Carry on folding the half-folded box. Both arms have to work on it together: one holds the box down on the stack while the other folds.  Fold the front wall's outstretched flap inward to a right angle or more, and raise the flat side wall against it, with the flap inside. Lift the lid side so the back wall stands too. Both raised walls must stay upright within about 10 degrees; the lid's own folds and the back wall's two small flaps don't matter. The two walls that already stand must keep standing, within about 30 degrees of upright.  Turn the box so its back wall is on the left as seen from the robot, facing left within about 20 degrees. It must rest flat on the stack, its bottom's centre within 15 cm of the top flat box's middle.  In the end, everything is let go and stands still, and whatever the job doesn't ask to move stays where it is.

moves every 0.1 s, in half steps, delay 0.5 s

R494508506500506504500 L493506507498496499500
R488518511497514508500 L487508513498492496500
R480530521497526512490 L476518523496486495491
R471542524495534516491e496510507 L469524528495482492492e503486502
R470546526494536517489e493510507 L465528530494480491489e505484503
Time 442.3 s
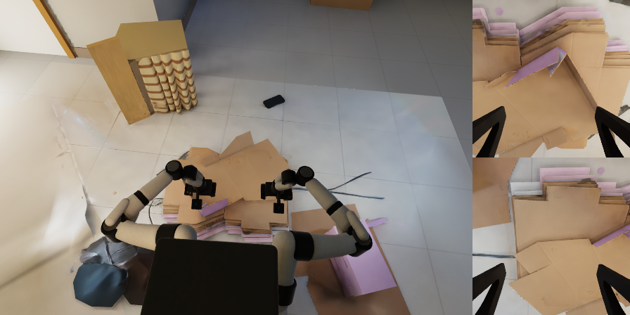C558 R542779370497600498400497504089e598723308 L459780375500600498400500506089e396722320

R473542528497534517494 L462522531494482494494
R470536533498534518490 L464516539497482493490
R470546526496534518493 L467522534495482492493
R470548526494534517490 L474526531494482491490
R470546526494534517494 L473530528492482490494
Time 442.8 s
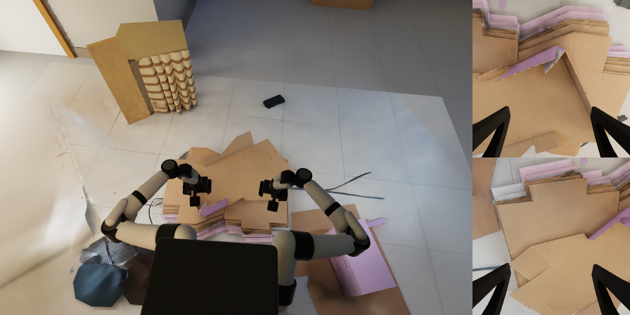C558 R536786374486599496404488525077e597726308 L453786379506600492400505493077e396722320

R467546526496534518490 L475526529493482489490e512510515
R468546525496534518493 L475526529495482490493e511508516
R471548524496534518490 L472524530494484491490
R470548526495534516494 L474520533496484491494
R465554525495534516491 L476532530494482491491
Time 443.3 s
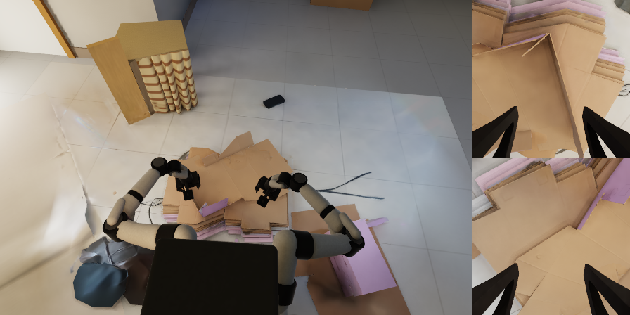C558 R529794382471596501419474552061e596733310 L442791389511599491404508475060e397724322

R464554524494532517494 L483540523494484491494
R476540511495520511500 L495534511494490494500
R482536506497510505500 L505522503
R482536506 L506516501
R482534506499504502500 L504518500
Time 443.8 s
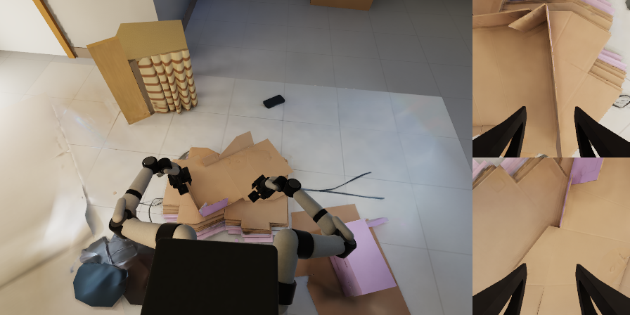C558 R521804390458590510442465574045e592743311 L434798397520597489410514458044e400728325

R486534500 L506518499
R489528503499504502500 L507514500
R492522502 L504510500
R493520500 L504508500
R496520500499504502500 L504508500
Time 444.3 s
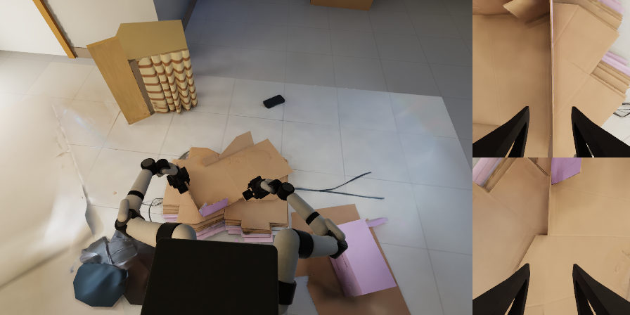C558 R516812393454588513451463579042e589751312 L433805398522597487413514454041e402733327

R494520499 L503508502
R494522499 L503508502
R494520499 L503506502
R498514499 L504504500
R498510499
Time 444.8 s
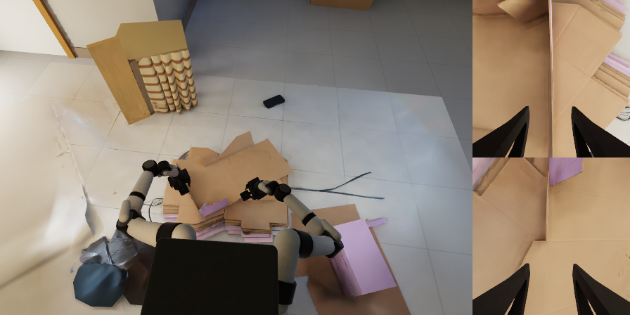C558 R514816394454587514453462580042e586754313 L434807397523597487412514454041e402734327

R501510498
R499508497
R501508498
R501508498
R501508498
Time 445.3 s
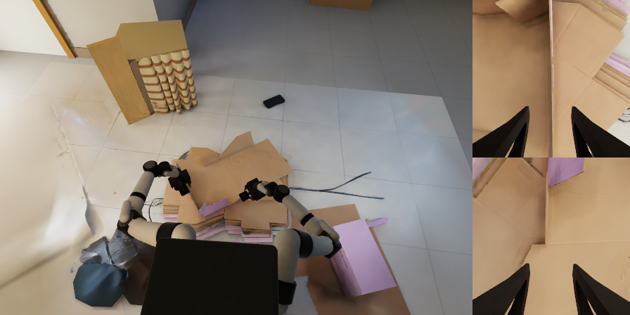C558 R513818394453587514453463580042e585755313 L434808397523597487413514454041e403735328

R499504497
hold
hold
hold
R487524501 L487512518
R473548505 L476524535
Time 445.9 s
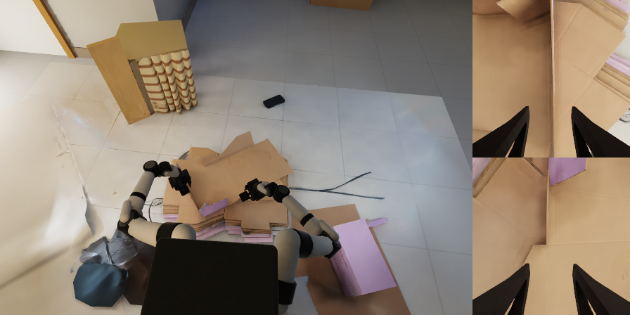C558 R513819394453587513454463580042e585756313 L434808397523597487413515454041e404736328

R462564500 L494548520
R461560499 L522562499
R473530502 L524538496
R480518502 L514532490
R483520504 L509528496
R487514501499500502460 L506516501500498500460
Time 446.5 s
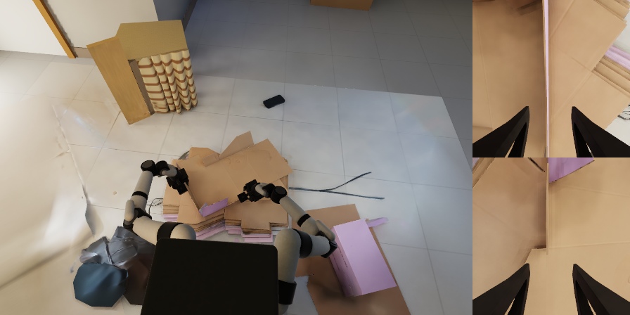C558 R510827395454588514454464581042e581759314 L430814401522597487413513453041e407740331

R492502497499500502460 L507508497498500499460
R497498498499498502474 L501502498500500500475
R498500499500498500494
hold
hold
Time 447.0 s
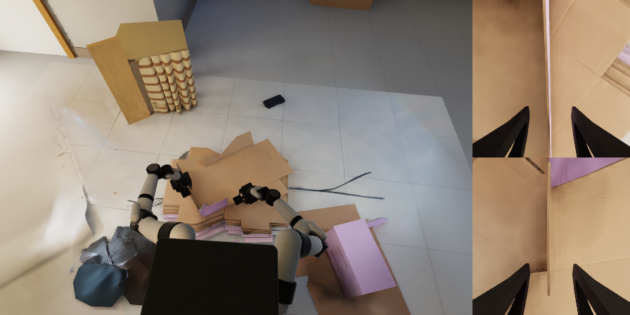C558 R505834395454588514455463581026e576764316 L434822401523597488413515454025e410745332

hold
R495494497505498496498 L500506500
R493488496511498490498 L500510500
R493482493520498479498 L499516497
R493478493526498474498 L506512501
R492478490530498474498 L511510502
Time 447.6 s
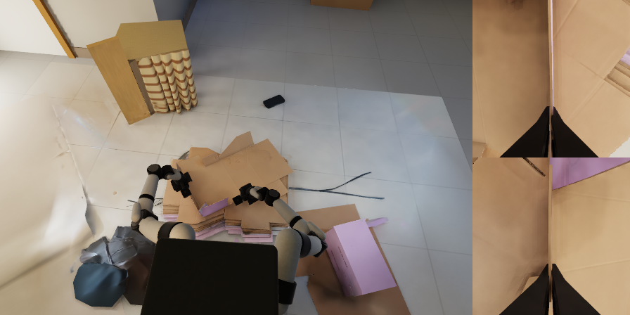C558 R505834395454588514454463581002e576764315 L434822401523596488413515453001e410746332

R494480491531496477498 L512508503
R495484490530494479498 L511506502
R495486490531492477498 L510506499
R492488486532490480498 L510504499
R494490487532490480498 L510504499
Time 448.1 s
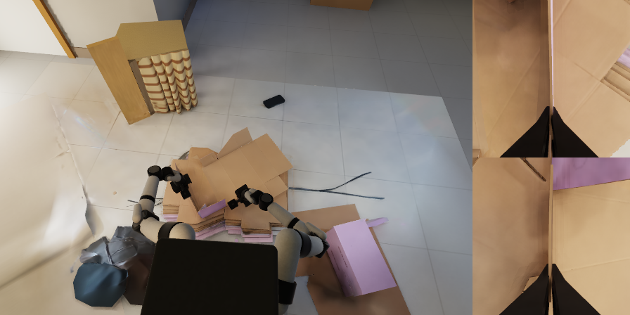C558 R501830393468590528447458573002e577764314 L432825401522597488413513453001e411747332

R494490487531488481498 L510504499
R492492486529488480498 L510504499
R494494487529486480498 L510504499
R494494487529484480498 L510504499
R496498488528482482498 L510504499
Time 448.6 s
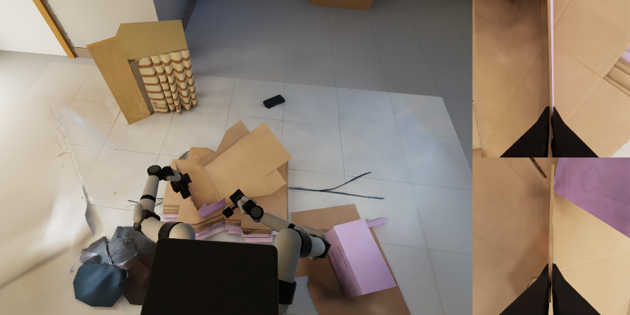C558 R498826390481583552433451556002e578763313 L432825401522597488413514453001e412748333

R496500488528482482498 L510504499
R495500490526480481498 L508504498
R496502491526480481498 L510502499
R499504490524480480498 L510502499
R501504491523478479498 L510504499
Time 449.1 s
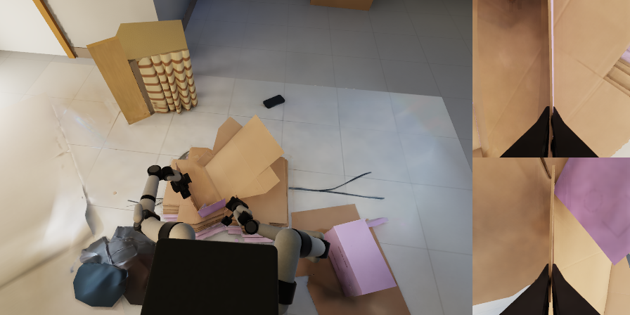C558 R495824387485568572418451529002e578762312 L432825401522597488413514453001e412748333

R501506491522478481498 L508504498
R498506492523476479498 L508502498
R498506492521474478498e497470527 L508502498
R501508494518474478498e498462534 L508504498
R502506497517474477498 L508504498
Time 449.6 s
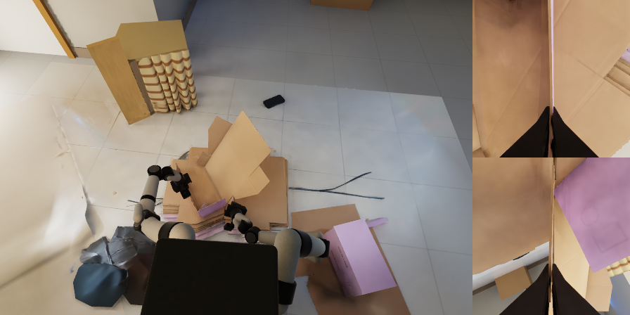C558 R493823384481554582408460505002e577761313 L432825401522597488413514453001e412748333

R501506498518474476498 L508502498
R502508497516472475498 L508502498
R504510498513472475498e489456536 L508504498
R504508498513472475498e485448543 L507504497
R503506502513472475498 L508502498
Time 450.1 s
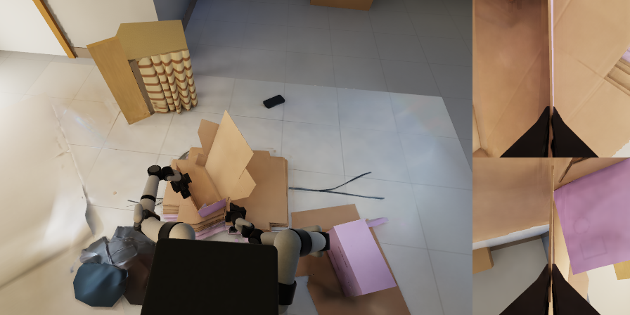C558 R490822382469542585405478477002e577755317 L433825401522597489413515453001e412748333

R502506504510478480498 L508502498
R507508504508484484498 L508502498
R510508504504494490498e486476519 L508502498
R511508505501500494498e487480518 L508504498
R511506505 L507504497
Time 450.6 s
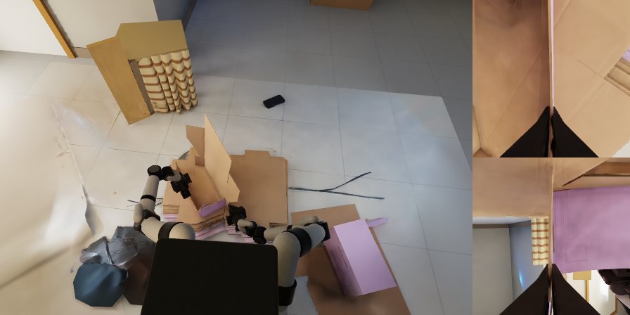C558 R488822380455538581413500451002e575747324 L433825401522597489413515453001e412748333

R510506506 L508502498
R513508506 L508502498
R513508506 L508504498
R513508506 L507502497
R513508506 L508502498
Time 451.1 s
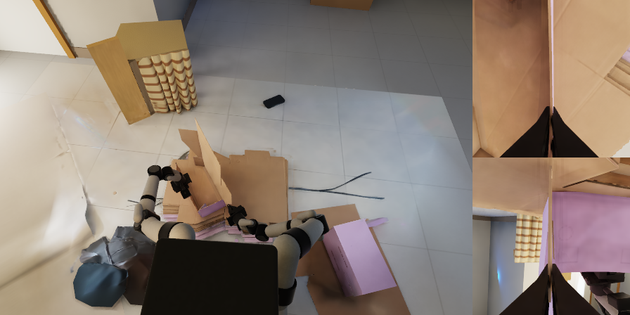C558 R487822380451538578417507444002e573742327 L433825401522597489413515453001e412748333

R513508506499504497528 L508504498
R513508506499504497528 L507504497
R511506505499502497521 L508502498
L508502498
L507504497
L507504497
L507502497
R513488475 L507502497
R528476451 L507504497
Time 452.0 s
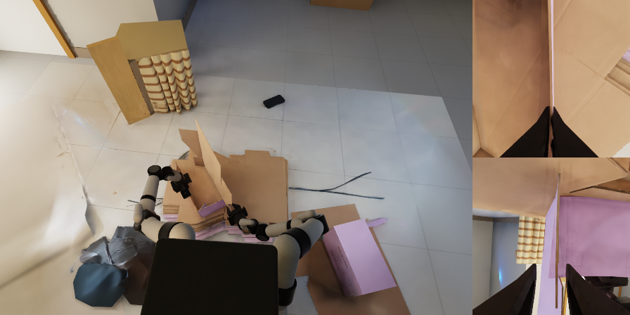C558 R489824381452539579417508446029e574742327 L433825401522597489413515453001e412748333

R528478463 L505504496
R532474490499508502500e503456507 L509492496498496499499
R534464495497512505500e502450508 L511482493498490499499
R533462500494514506500 L507482488500482500499
R528460508492518509500 L501482491502478501499
R539468510490520505500 L496490488499470502499
R542470512490520505500 L504494486499464502499
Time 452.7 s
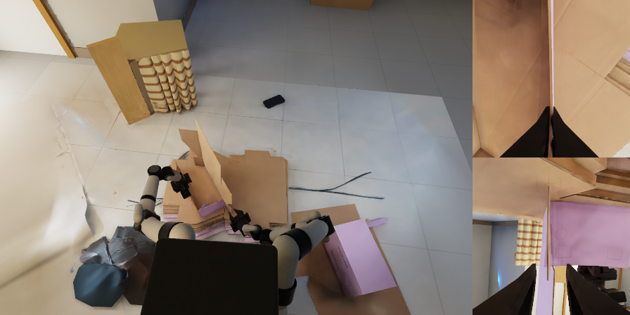C558 R494821372454541579416507447029e577737325 L433825401523597488414515452001e410747331

R539468510491520506504 L511496486499462502499
R537470509491520506505 L510496487499464502499
R534468510490520508500 L511496490501464503499
R535466512490520508500 L515496491502464501499
R536466513491518506500 L519494493500464500499
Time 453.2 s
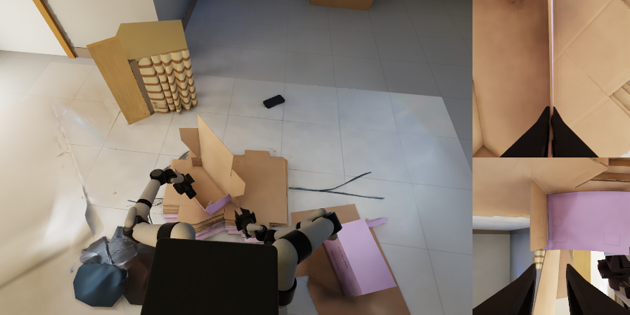C558 R502814371462547580409498458029e580728323 L439823399526596494426516434001e403745324

R536468511491518506500 L518494494500462500499
R536468511490518505500 L521494497500462500499
R534470510490518505500e525478464 L524496496500464500499
R533468511491518506505e523480463 L524496499500464500499
R536474506489520507505 L526494500500464500499
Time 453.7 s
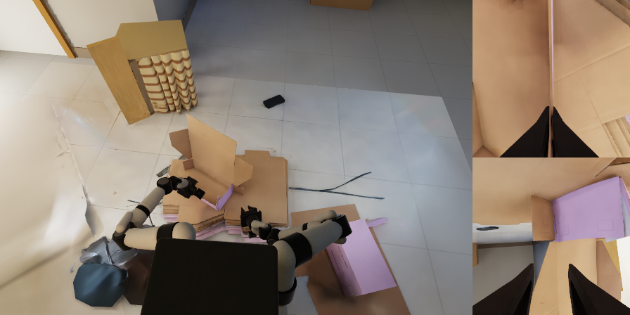C558 R511808372473554580404489475033e585721318 L444824396527596503452516414002e398742318

R533482504487518506500 L527494503500464500499
R525476516491518506500 L533492507500464500499
R520476524493518507500 L534492510501464498499
R519484519490518505500 L535492512501466498499
R516488524490518505500 L535494512501466498499
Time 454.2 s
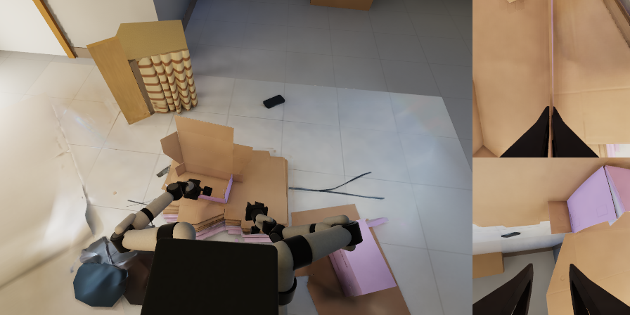C558 R519802373484562577402483493037e590715311 L449824395523597512484516403002e398743316

R512488529490518505500 L538494512499466497499
R509494531490518505500 L537492516499464497499
R505498529490516505500 L536492518501464498499
R503500530490516505500 L533498516501470498499
R503502530487518506500 L524508515501474498499
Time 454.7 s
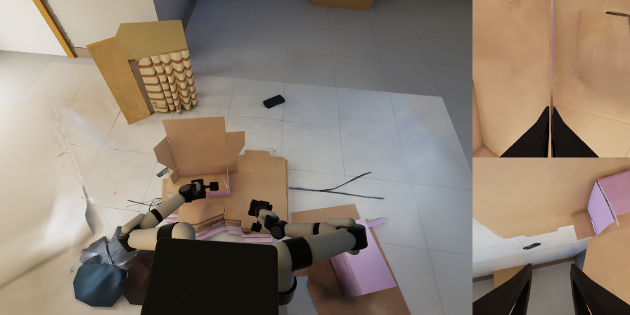C558 R524799377492569572403477511037e591712309 L456824397518597519516516403002e402750319

R503500530487518506500 L514514511498480499499
R503500530490518505500 L510514506498484499499
R503502530490518505500 L500504507500492500529
R503502530489518507500 L498502503500498500529
R502500527490514505500 L482474491503506502520
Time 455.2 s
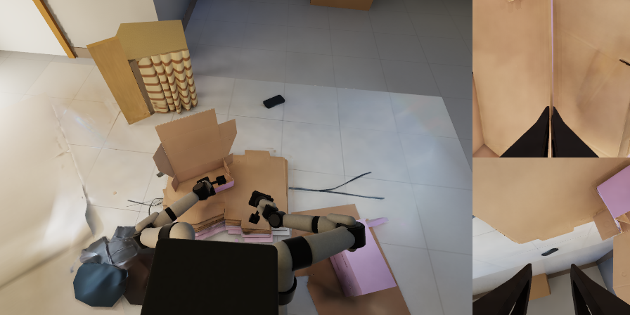C558 R526797385500576565408474529037e591713311 L465824401513596524543517411001e411759323

R502502523491512504500 L472448480508514503500
R500502519492512505500 L465436476510518504500
R501500524491514504500 L461452468512524503500
R504500528490516505500 L457464459516530505500
R503498533490518505500 L453486451515532507493
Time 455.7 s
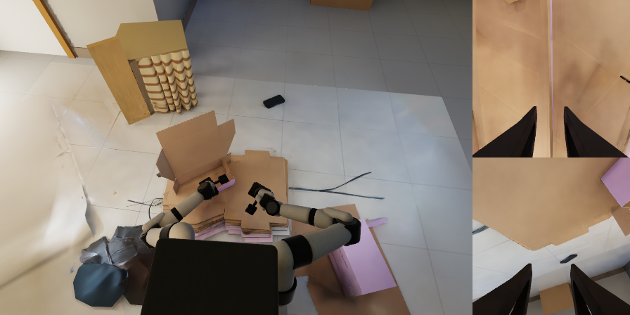C558 R528797392505582557415474545037e589715315 L466825401512596525548517414028e412761322

R501502529487518506500 L454498452515532507493
R468504518490514505500 L459502456513528506491
R436504507492510505500 L465502457510526506495e462404474
R429502500494506506500 L472500469508520505500e475408491
R429502500495508504500 L467492477510520506495
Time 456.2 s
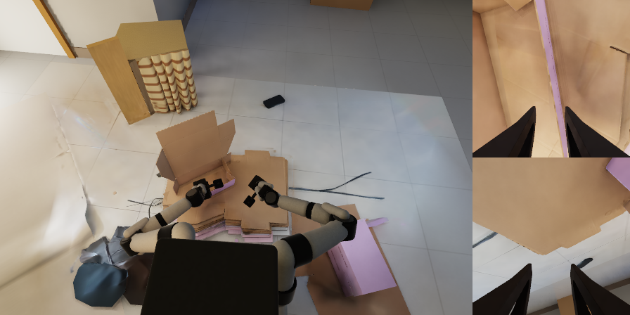C558 R529798398509587548423475559037e586718320 L459812394517592536526531408026e399749314

R435500506496512502500 L465482485517524506495
R440502505495510504500 L470490476513520506500
R430500503497508505500 L471496470508520505500
R432500507495512504500 L472494469511524505500
R435500502495508504500 L471496470508522505500
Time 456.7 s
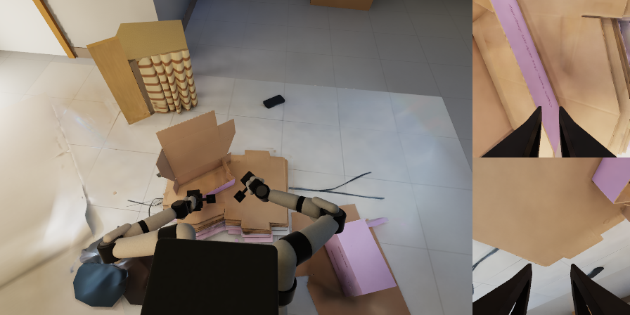C558 R518799400510591540430478568037e580723327 L452813384523588541505541409014e390732305

R431498504497508505500 L469496474510522506495
R431500504495510504500 L469494474514524504495
R437500503495508504500 L467500474510518506500e507466485
R431498501497508505500 L463512479512520507496e504486486
R430500506495512504500 L477502500518526504500
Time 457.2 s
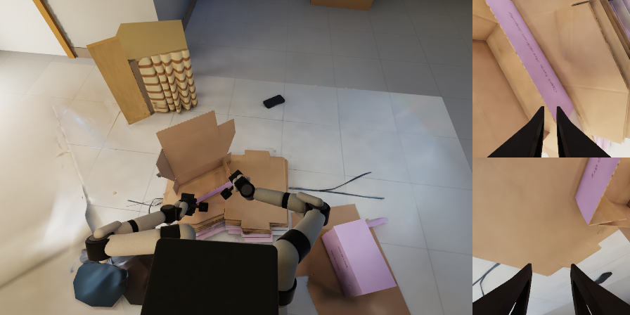C558 R502800400511593535436480574037e569729335 L446811378530584546486551415012e389716303

R436500505495510504500 L477500507517520503500
R433502505497508505500 L472524492511520505500
R439510507497510505500 L471536489511522505500
R443514504495508504500 L472538492510518506500
R463504503e460492508 L490520496506510501500
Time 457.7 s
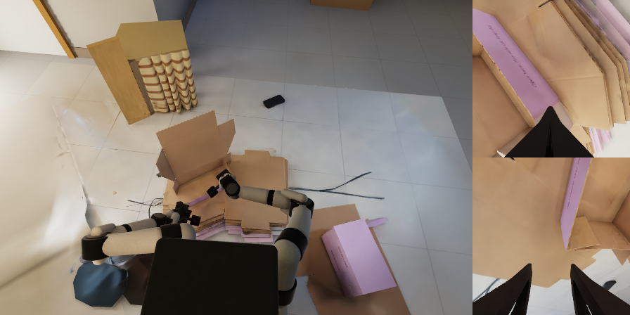C558 R485802400511595528443483581037e555734341 L441813371538579549468561427000e390710302

R483510508e475490506 L491516499506510501500
R496518514 L486516500508512503500
R500524512502504501500 L484518499505510503500
R495522504 L489516498503508502500
R491516504 L492510502504508500500
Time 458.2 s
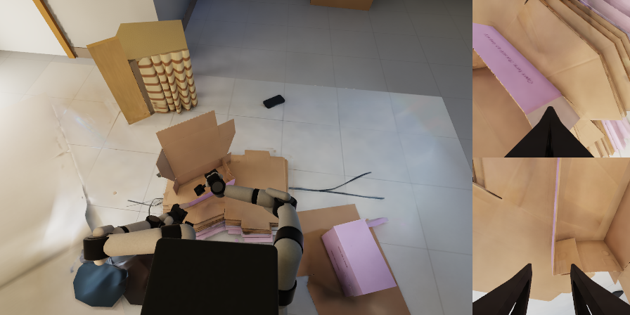C558 R474805400510597523448485584037e544737344 L436820369543576549457565437000e389713302

R493510507 L490508501503506502500
R496510507 L492506502503504502500
R496508507 L491504504503504502500
R496508507 L489506503503506502500
R496508507 L491506504503506502500
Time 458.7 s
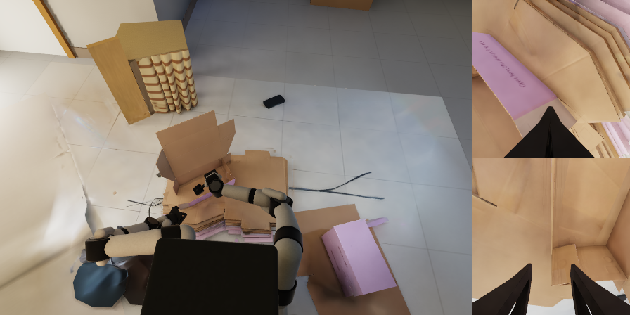C558 R474809402510597523450485585037e541738344 L434824368546574549451567444000e389717302

R496504507 L493504503
R496500507 L495500504
R495498504 L495496504
R495496504 L495496504
R497496505 L495496504
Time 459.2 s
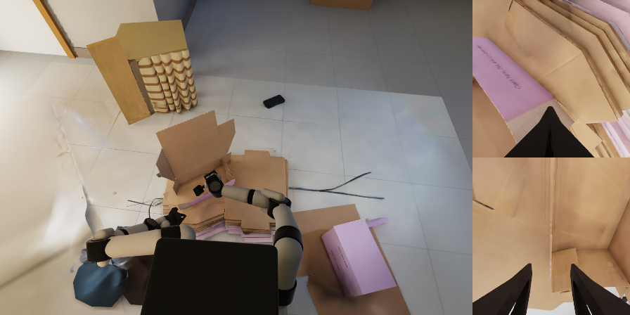C558 R474812403510597523450485585037e540740344 L433826368548573548449568447000e389719302

R497496505 L495496504
R496498502 L497496505
L498498503
hold
hold
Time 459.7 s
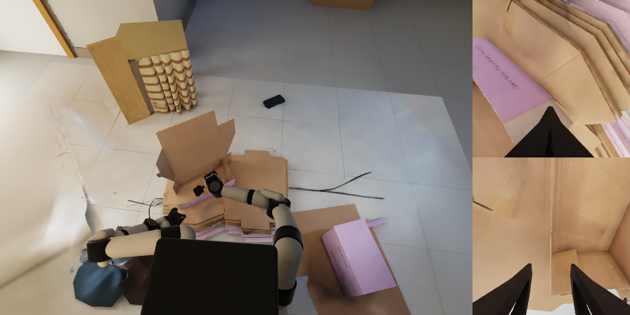C558 R473813403510597523450485585037e539740344 L433826368548573548449568448000e389720302

hold
R503522507500502500500 L495500508
R504542512502504501500 L489500517501502498500
R506556509 L485500521
R503554507500504500500 L490502520501502498500
R497540508 L493502519
R497530505 L492500521501502498500
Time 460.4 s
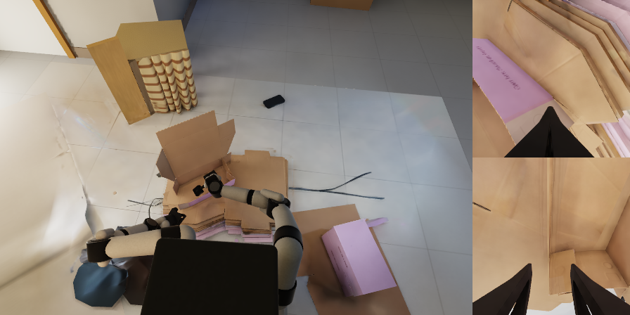C558 R473813404510596525450484585037e538741344 L432826368548573548448568448000e389721302

R496514502501500503462 L496502510
R499504502501500503462 L500502504
R502500501500500500477
hold
hold
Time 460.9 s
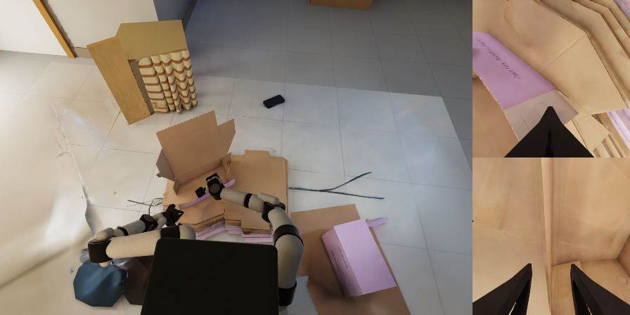C558 R474825406511596525452483586037e535746342 L429826373550572548448569450000e388723302

hold
hold
R502502501 L486500526
R502506501 L472500553501500498500
R500504500 L479496546
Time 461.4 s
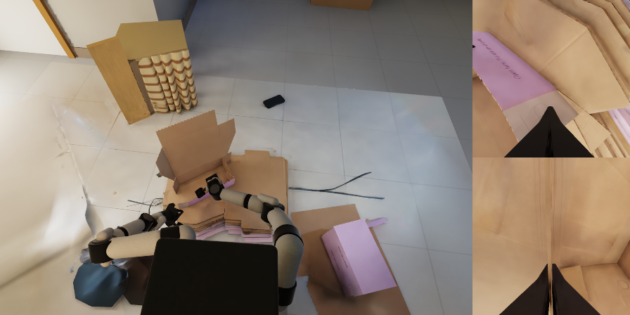C558 R474826406510596525452483586002e534747342 L429826374550572548448569450000e388724303

L494500543
L497504554
L516502569
L543500563504500498500
L541500533
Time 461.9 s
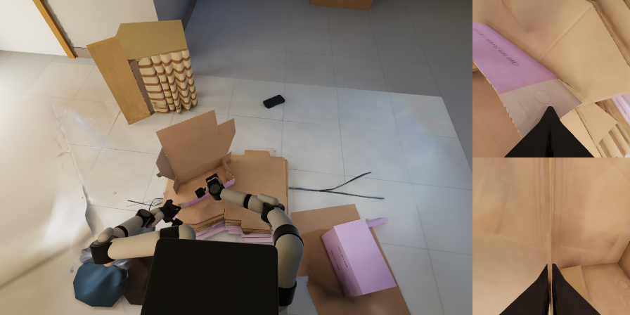C558 R474826406510596525452483586002e534747342 L423826382550572549448570451000e389729303

L532500520
L523502519
L489504510503498499500
L453508496504496498500
L441510489
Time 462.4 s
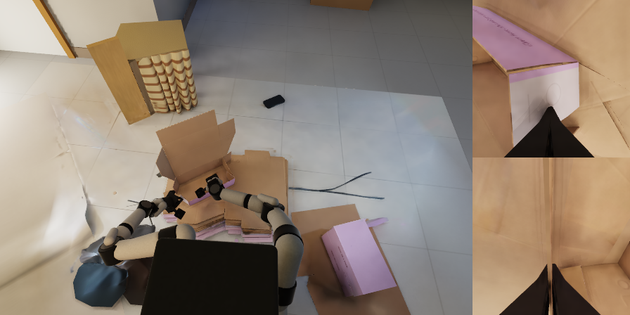C558 R474826406510596525452483586002e534747342 L430828393552570548449571451000e391739305

L441514484500496500500
L442516483
L446516488501496498500
L463520514
L468526539500498496500
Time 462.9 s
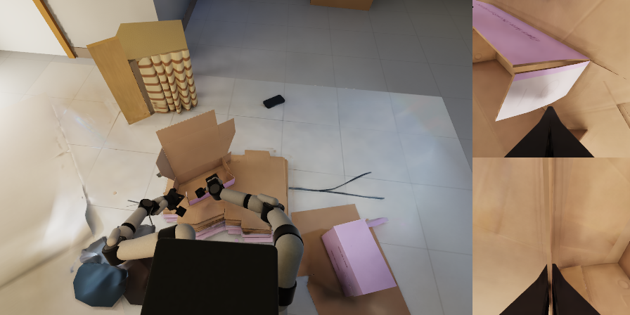C558 R474826406510596525452483586002e534747342 L423829395550570550449571451000e392743305

L478522538
L503510556505498496500
L508516566
L510508556
L551494543504498493500e524524515
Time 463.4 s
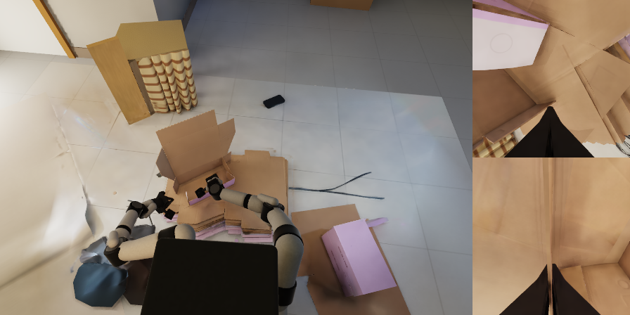C558 R474826406510596525452483586002e534747342 L409835395549572550450570449000e395748308

L569492536e508520491
L554496527
L542506512
L545506511
L518494486
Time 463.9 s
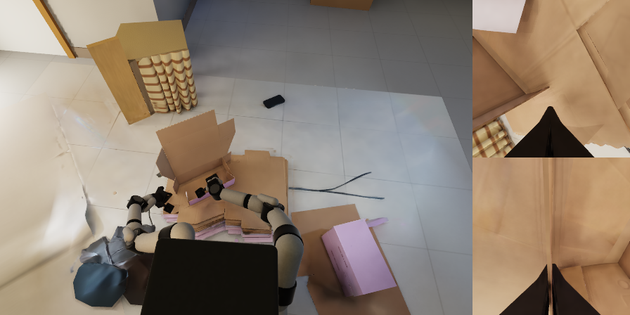C558 R474826406510596525452483586002e534747342 L411838406549571551451571449000e404758317

L483488456503500495500
L453496435
L450498433501498498514
L463484439505500496511
L464482444505500496509
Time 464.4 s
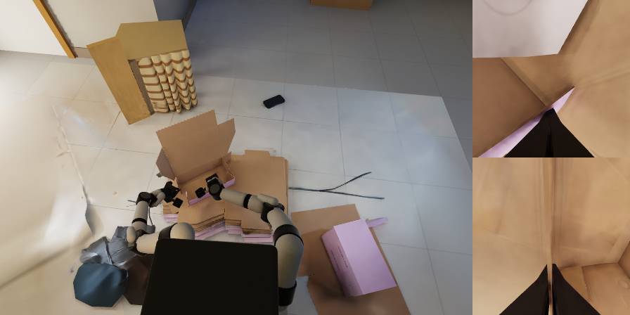C558 R474826406510596525452483586002e534747342 L422836411550568553453573451000e403759314

L463484439503498499533
L471484441504498498533
L477486443502500497519e476464466
L481490459e484478473
L498514473499500497513
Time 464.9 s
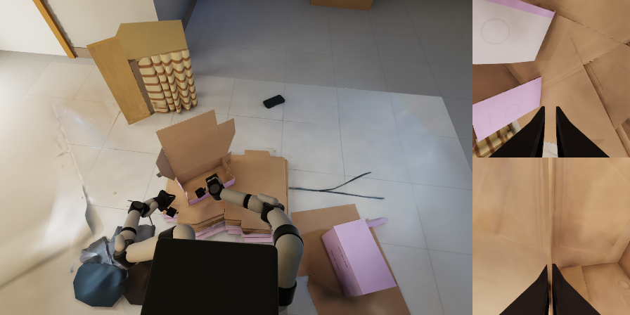C558 R474826406510596525452483586002e534747342 L411834395551567554454574452010e395753304

L506528483499500497513
L511528490500500496507
L503522492
L505514496e512538481
L506508499e512536481
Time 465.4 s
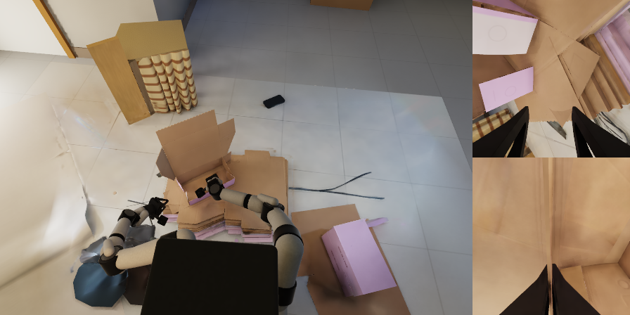C558 R474826406510596525452483586002e534747342 L405831385551566555454575453048e390747297

L504512498
L510524485
L505520489
L503512495e513528487
L502506497e510524487
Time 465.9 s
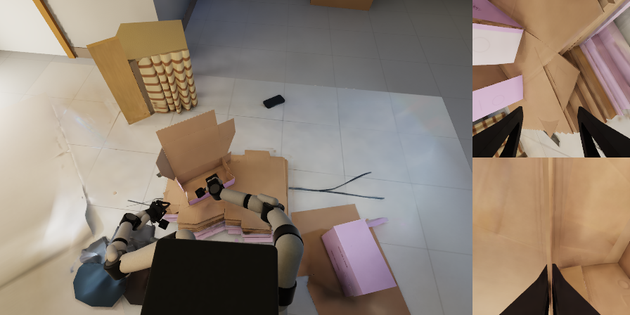C558 R474826406510596525452483586002e534747342 L405834385552564557455577455054e392753295

hold
L504508493
L501506494
L501506494
L500502496
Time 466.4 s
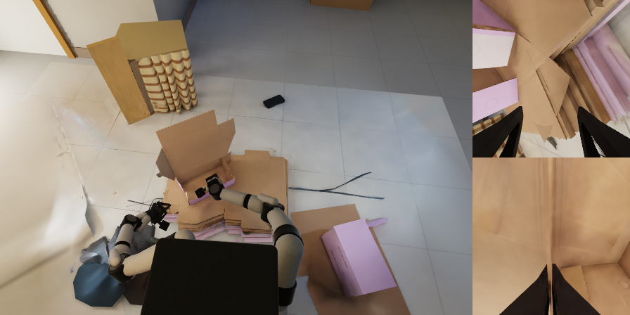C558 R474826406510596525452483586002e534747342 L406838384552564557456577455054e394758293

hold
hold
L501498503
L501498503
L502498504
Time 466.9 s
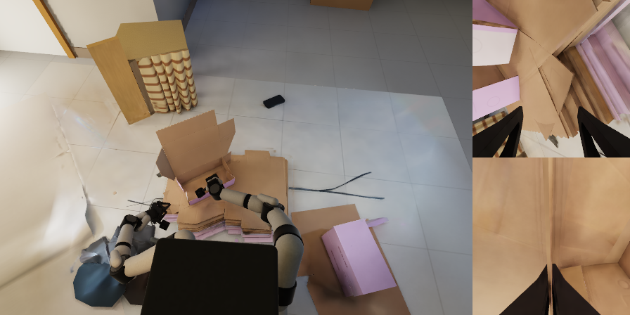C558 R474826406510596525452483586002e534747342 L406839383552564556456577454054e395759293

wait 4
L519508512
L538516522
L543496529
L534470528
L523448519e489488479
L511436512e484480473
L518446504
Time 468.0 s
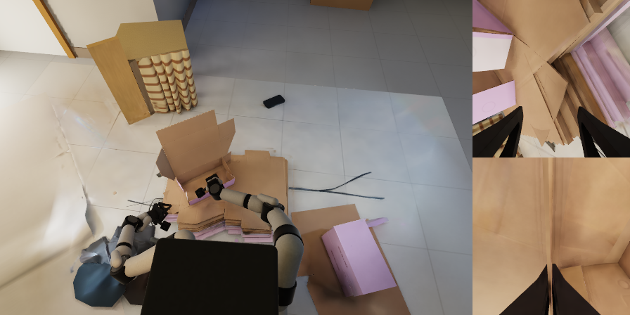C558 R474826406510596525452483586002e534747342 L411842383553565555456576452054e395759292

L525458501
L532460508
L535458515
L544464520
L547470522
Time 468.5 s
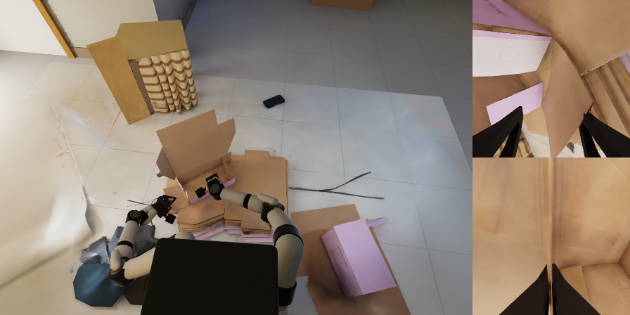C558 R474826407510596525452482586002e534747342 L415829389552564557456577454054e394758290

L550476526
L553476533
L544480532
L533482526
L497486498
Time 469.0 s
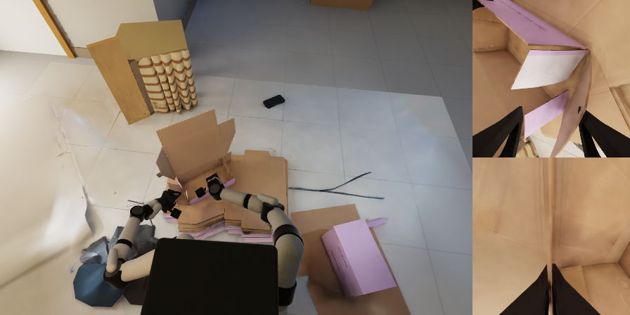C558 R474826407510596525452482586002e534747342 L425821392552565555455576452054e392756289

L465488473
L456498458
L469512452
L475512461
L488506478
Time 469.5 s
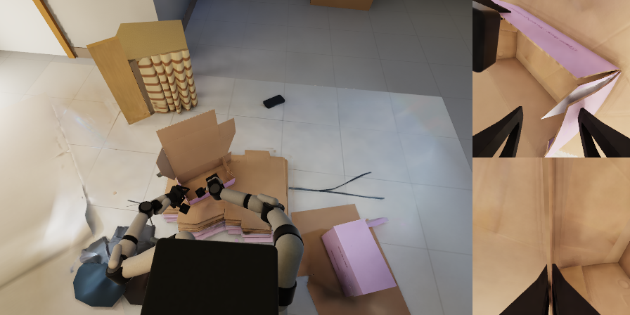C558 R474826407510596525452482586002e534747342 L433818397552565556456576453054e393756290

L485500486
L483496485
L482500484
L485504486e512522481
L487502490e513524482
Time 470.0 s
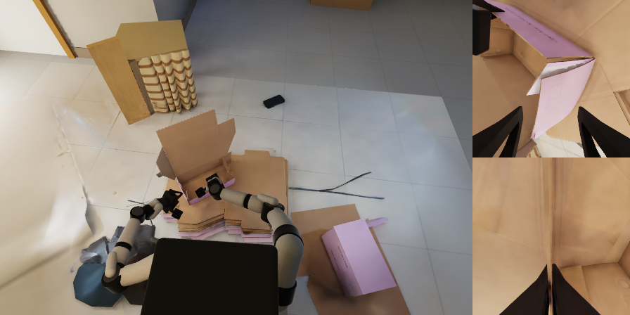C558 R474826407510596525452482586002e534747342 L425817389552565555455576453054e392755284

L485500493
L486494496
L486496496
L488502493
L491506492e508514491
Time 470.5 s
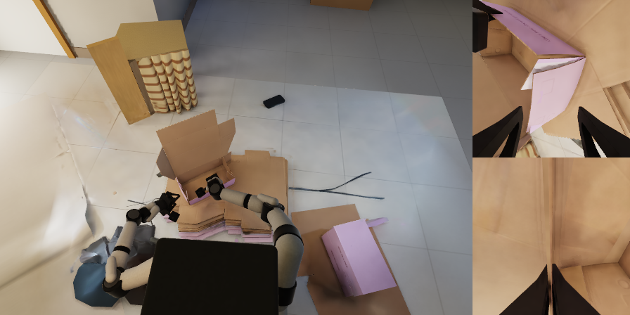C558 R474826407510596525452482586002e534747342 L422818385553564555456576453054e393757281

L495504497e509514494
L496500500
L496496502
hold
hold
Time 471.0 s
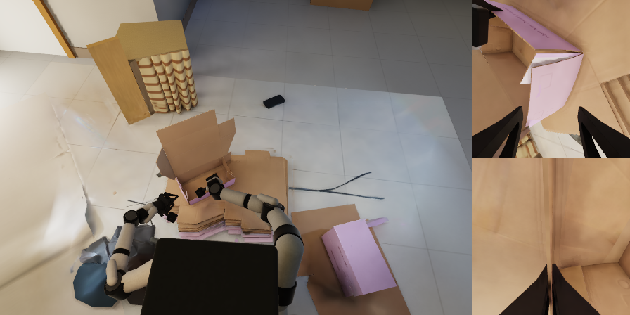C558 R474826407510596525452482586002e534747342 L420816384553564555455576453054e394759279

L475492484493496507500
L451484465487490513500
L449484454485488512500e524520451
R506494501500496500498 L463486451476488511500e525524459
R512486503500492500498 L461470461475486513500
R511484505500492500498 L469462481486490510500
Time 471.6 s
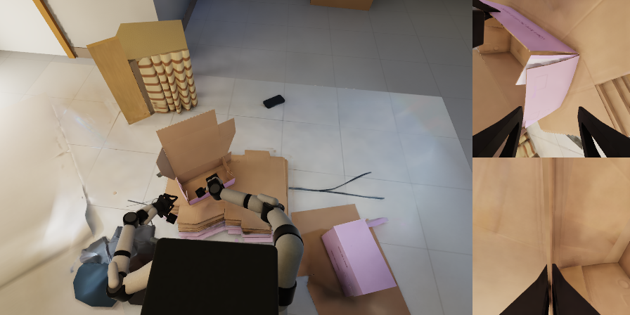C558 R474826407510596525452482586002e534747342 L417816384550567555454574451054e396761276

R525486513501488498498 L474460489484490511500e509510496
R533488516501480498498 L471458482475488513500e511512502
R531490515501484498498 L475456494485488509500
R539492520501480498498 L482458503492492509500
R543490525502468501498 L486470496489494507500e504506509
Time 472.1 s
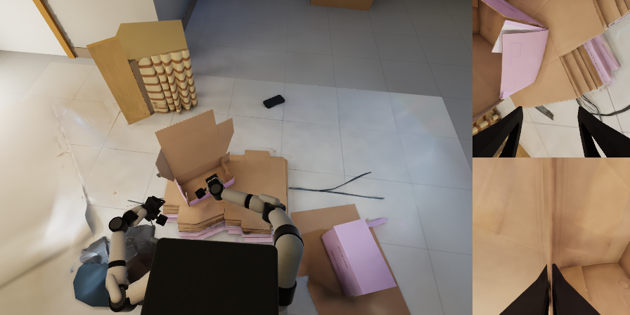C558 R474825406508596525449483584002e537747342 L403807376534580549452560436054e399763269

R556492531502464501498 L492480497492496505500e508514510
R560492533501466498498 L501486506
R551490532501466498498 L506496501
R548490532503464499498 L504500500
R545490533503464499498 L504498500
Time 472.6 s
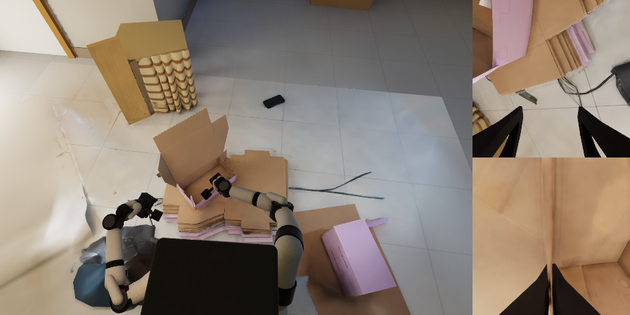C558 R480825408503597526431483570002e544744342 L397801372521591535452541423054e399763270

R545490533504464498498 L504498500
R527490524504480498498
R519490522503482499498 Le508510503
R521490523503476499498 Le507510504
R525490525504476498498
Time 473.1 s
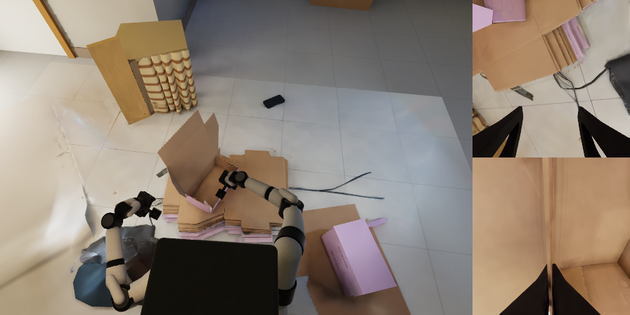C558 R491825414493597525412482543002e551739342 L396798372521591536452541422054e400765271

R511490516504488498498
R503490514503490499498
R507494516501488498498
R510494518501486498498
R508494514503488499498
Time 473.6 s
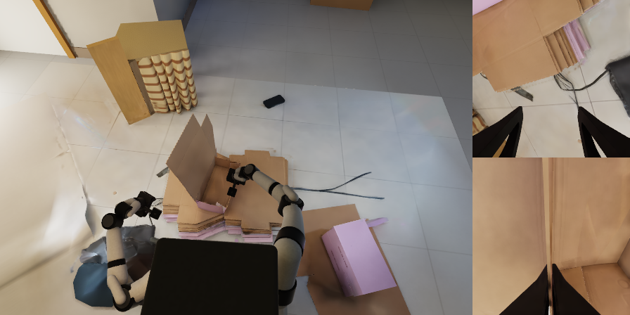C558 R498826418488596523405482524002e550736344 L397798372521591536454542422054e401766271

R507496511503490499498
R506498513504490498498
R507498511502492497498
R506496509
R506494506
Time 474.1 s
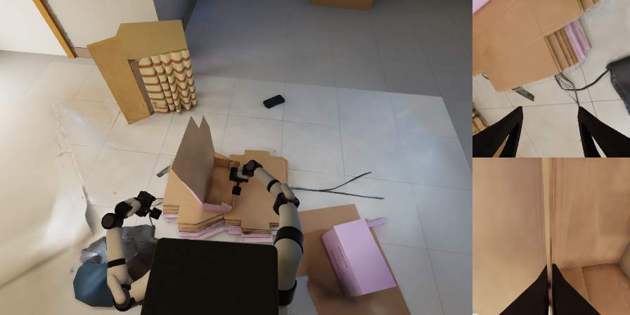C558 R500826420485596522403482514002e545735345 L397798373521591536453542422054e401766271

R503494507
R503494507
R504494505
R504496505
R502496504
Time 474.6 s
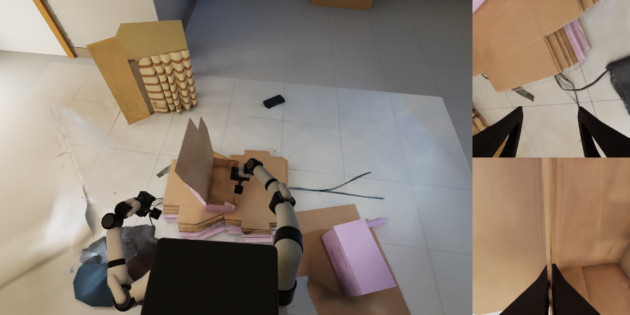C558 R501826421485596522402482509002e542735346 L397798372521591536453542422054e401766271

hold
hold
hold
hold
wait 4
R500500500500500500533
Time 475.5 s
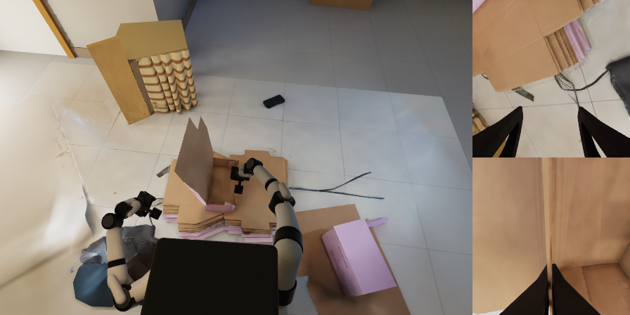C558 R501826421485596522402483509002e542735346 L397798372521591536453542422054e401766271

R500500500500500500533
R500502500500500500524
R498502499499500502506
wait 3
R505460489
R513420480
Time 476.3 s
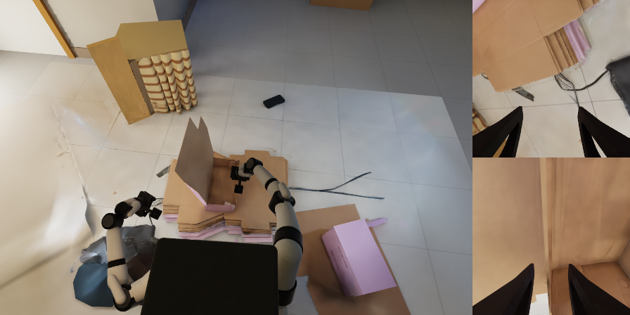C558 R501826422485596523402483509033e543734346 L397798372521591536453542422054e401766271

R537398478
R563404478505506496500
R575424460501504494510
R571432450499504497510
R571432450501504498511e581442447
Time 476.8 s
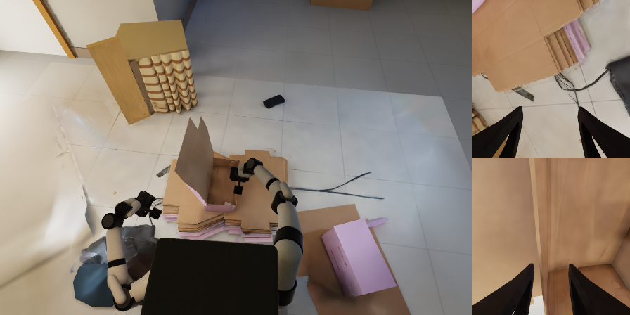C558 R498819417482596520402481506034e548730344 L397798372521591536453542422054e401766271

R572428453502506497507e574442442
R550458472
R525486494
R507504500
R501506498
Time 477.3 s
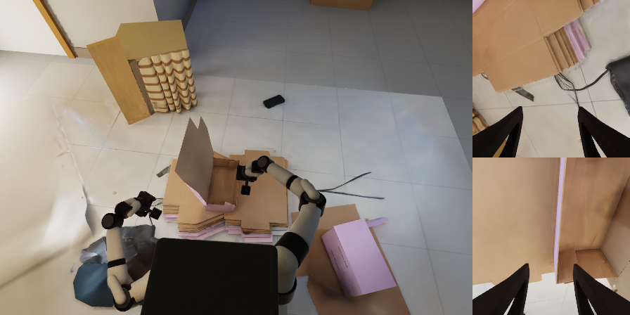C558 R510798406483596522402482506045e567716337 L397798372521591536453542422054e401766271

R503506499
R501504498
hold
hold
hold
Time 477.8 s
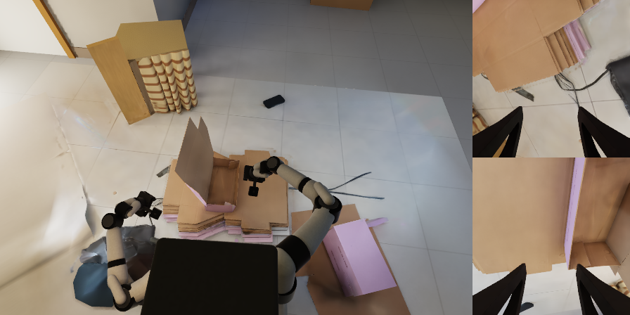C558 R517792403485596523402483508049e575710331 L397798372521591536453542422054e401766271

hold
hold
hold
hold
hold
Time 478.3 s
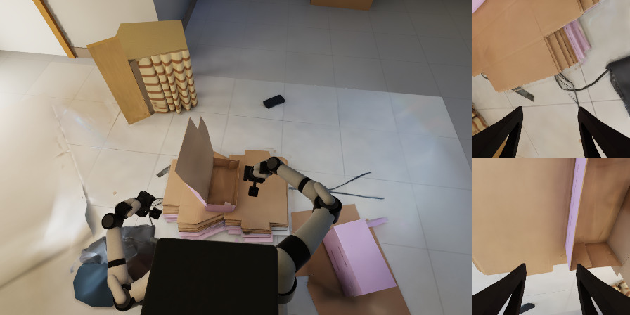C558 R517793403485596523402483508049e575710331 L397798372521591536453542422054e401766271

hold
hold
hold
hold
hold
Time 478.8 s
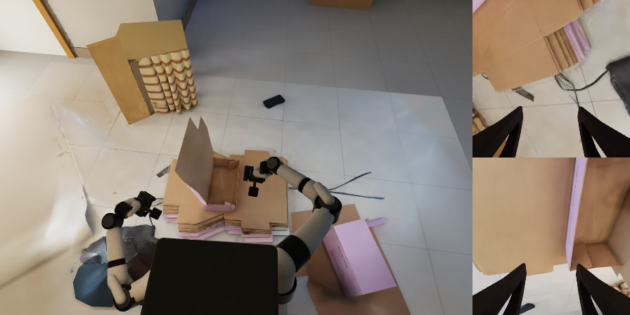C558 R517793403485596523402483509049e575710331 L397798372521591536453542422054e401766271

done
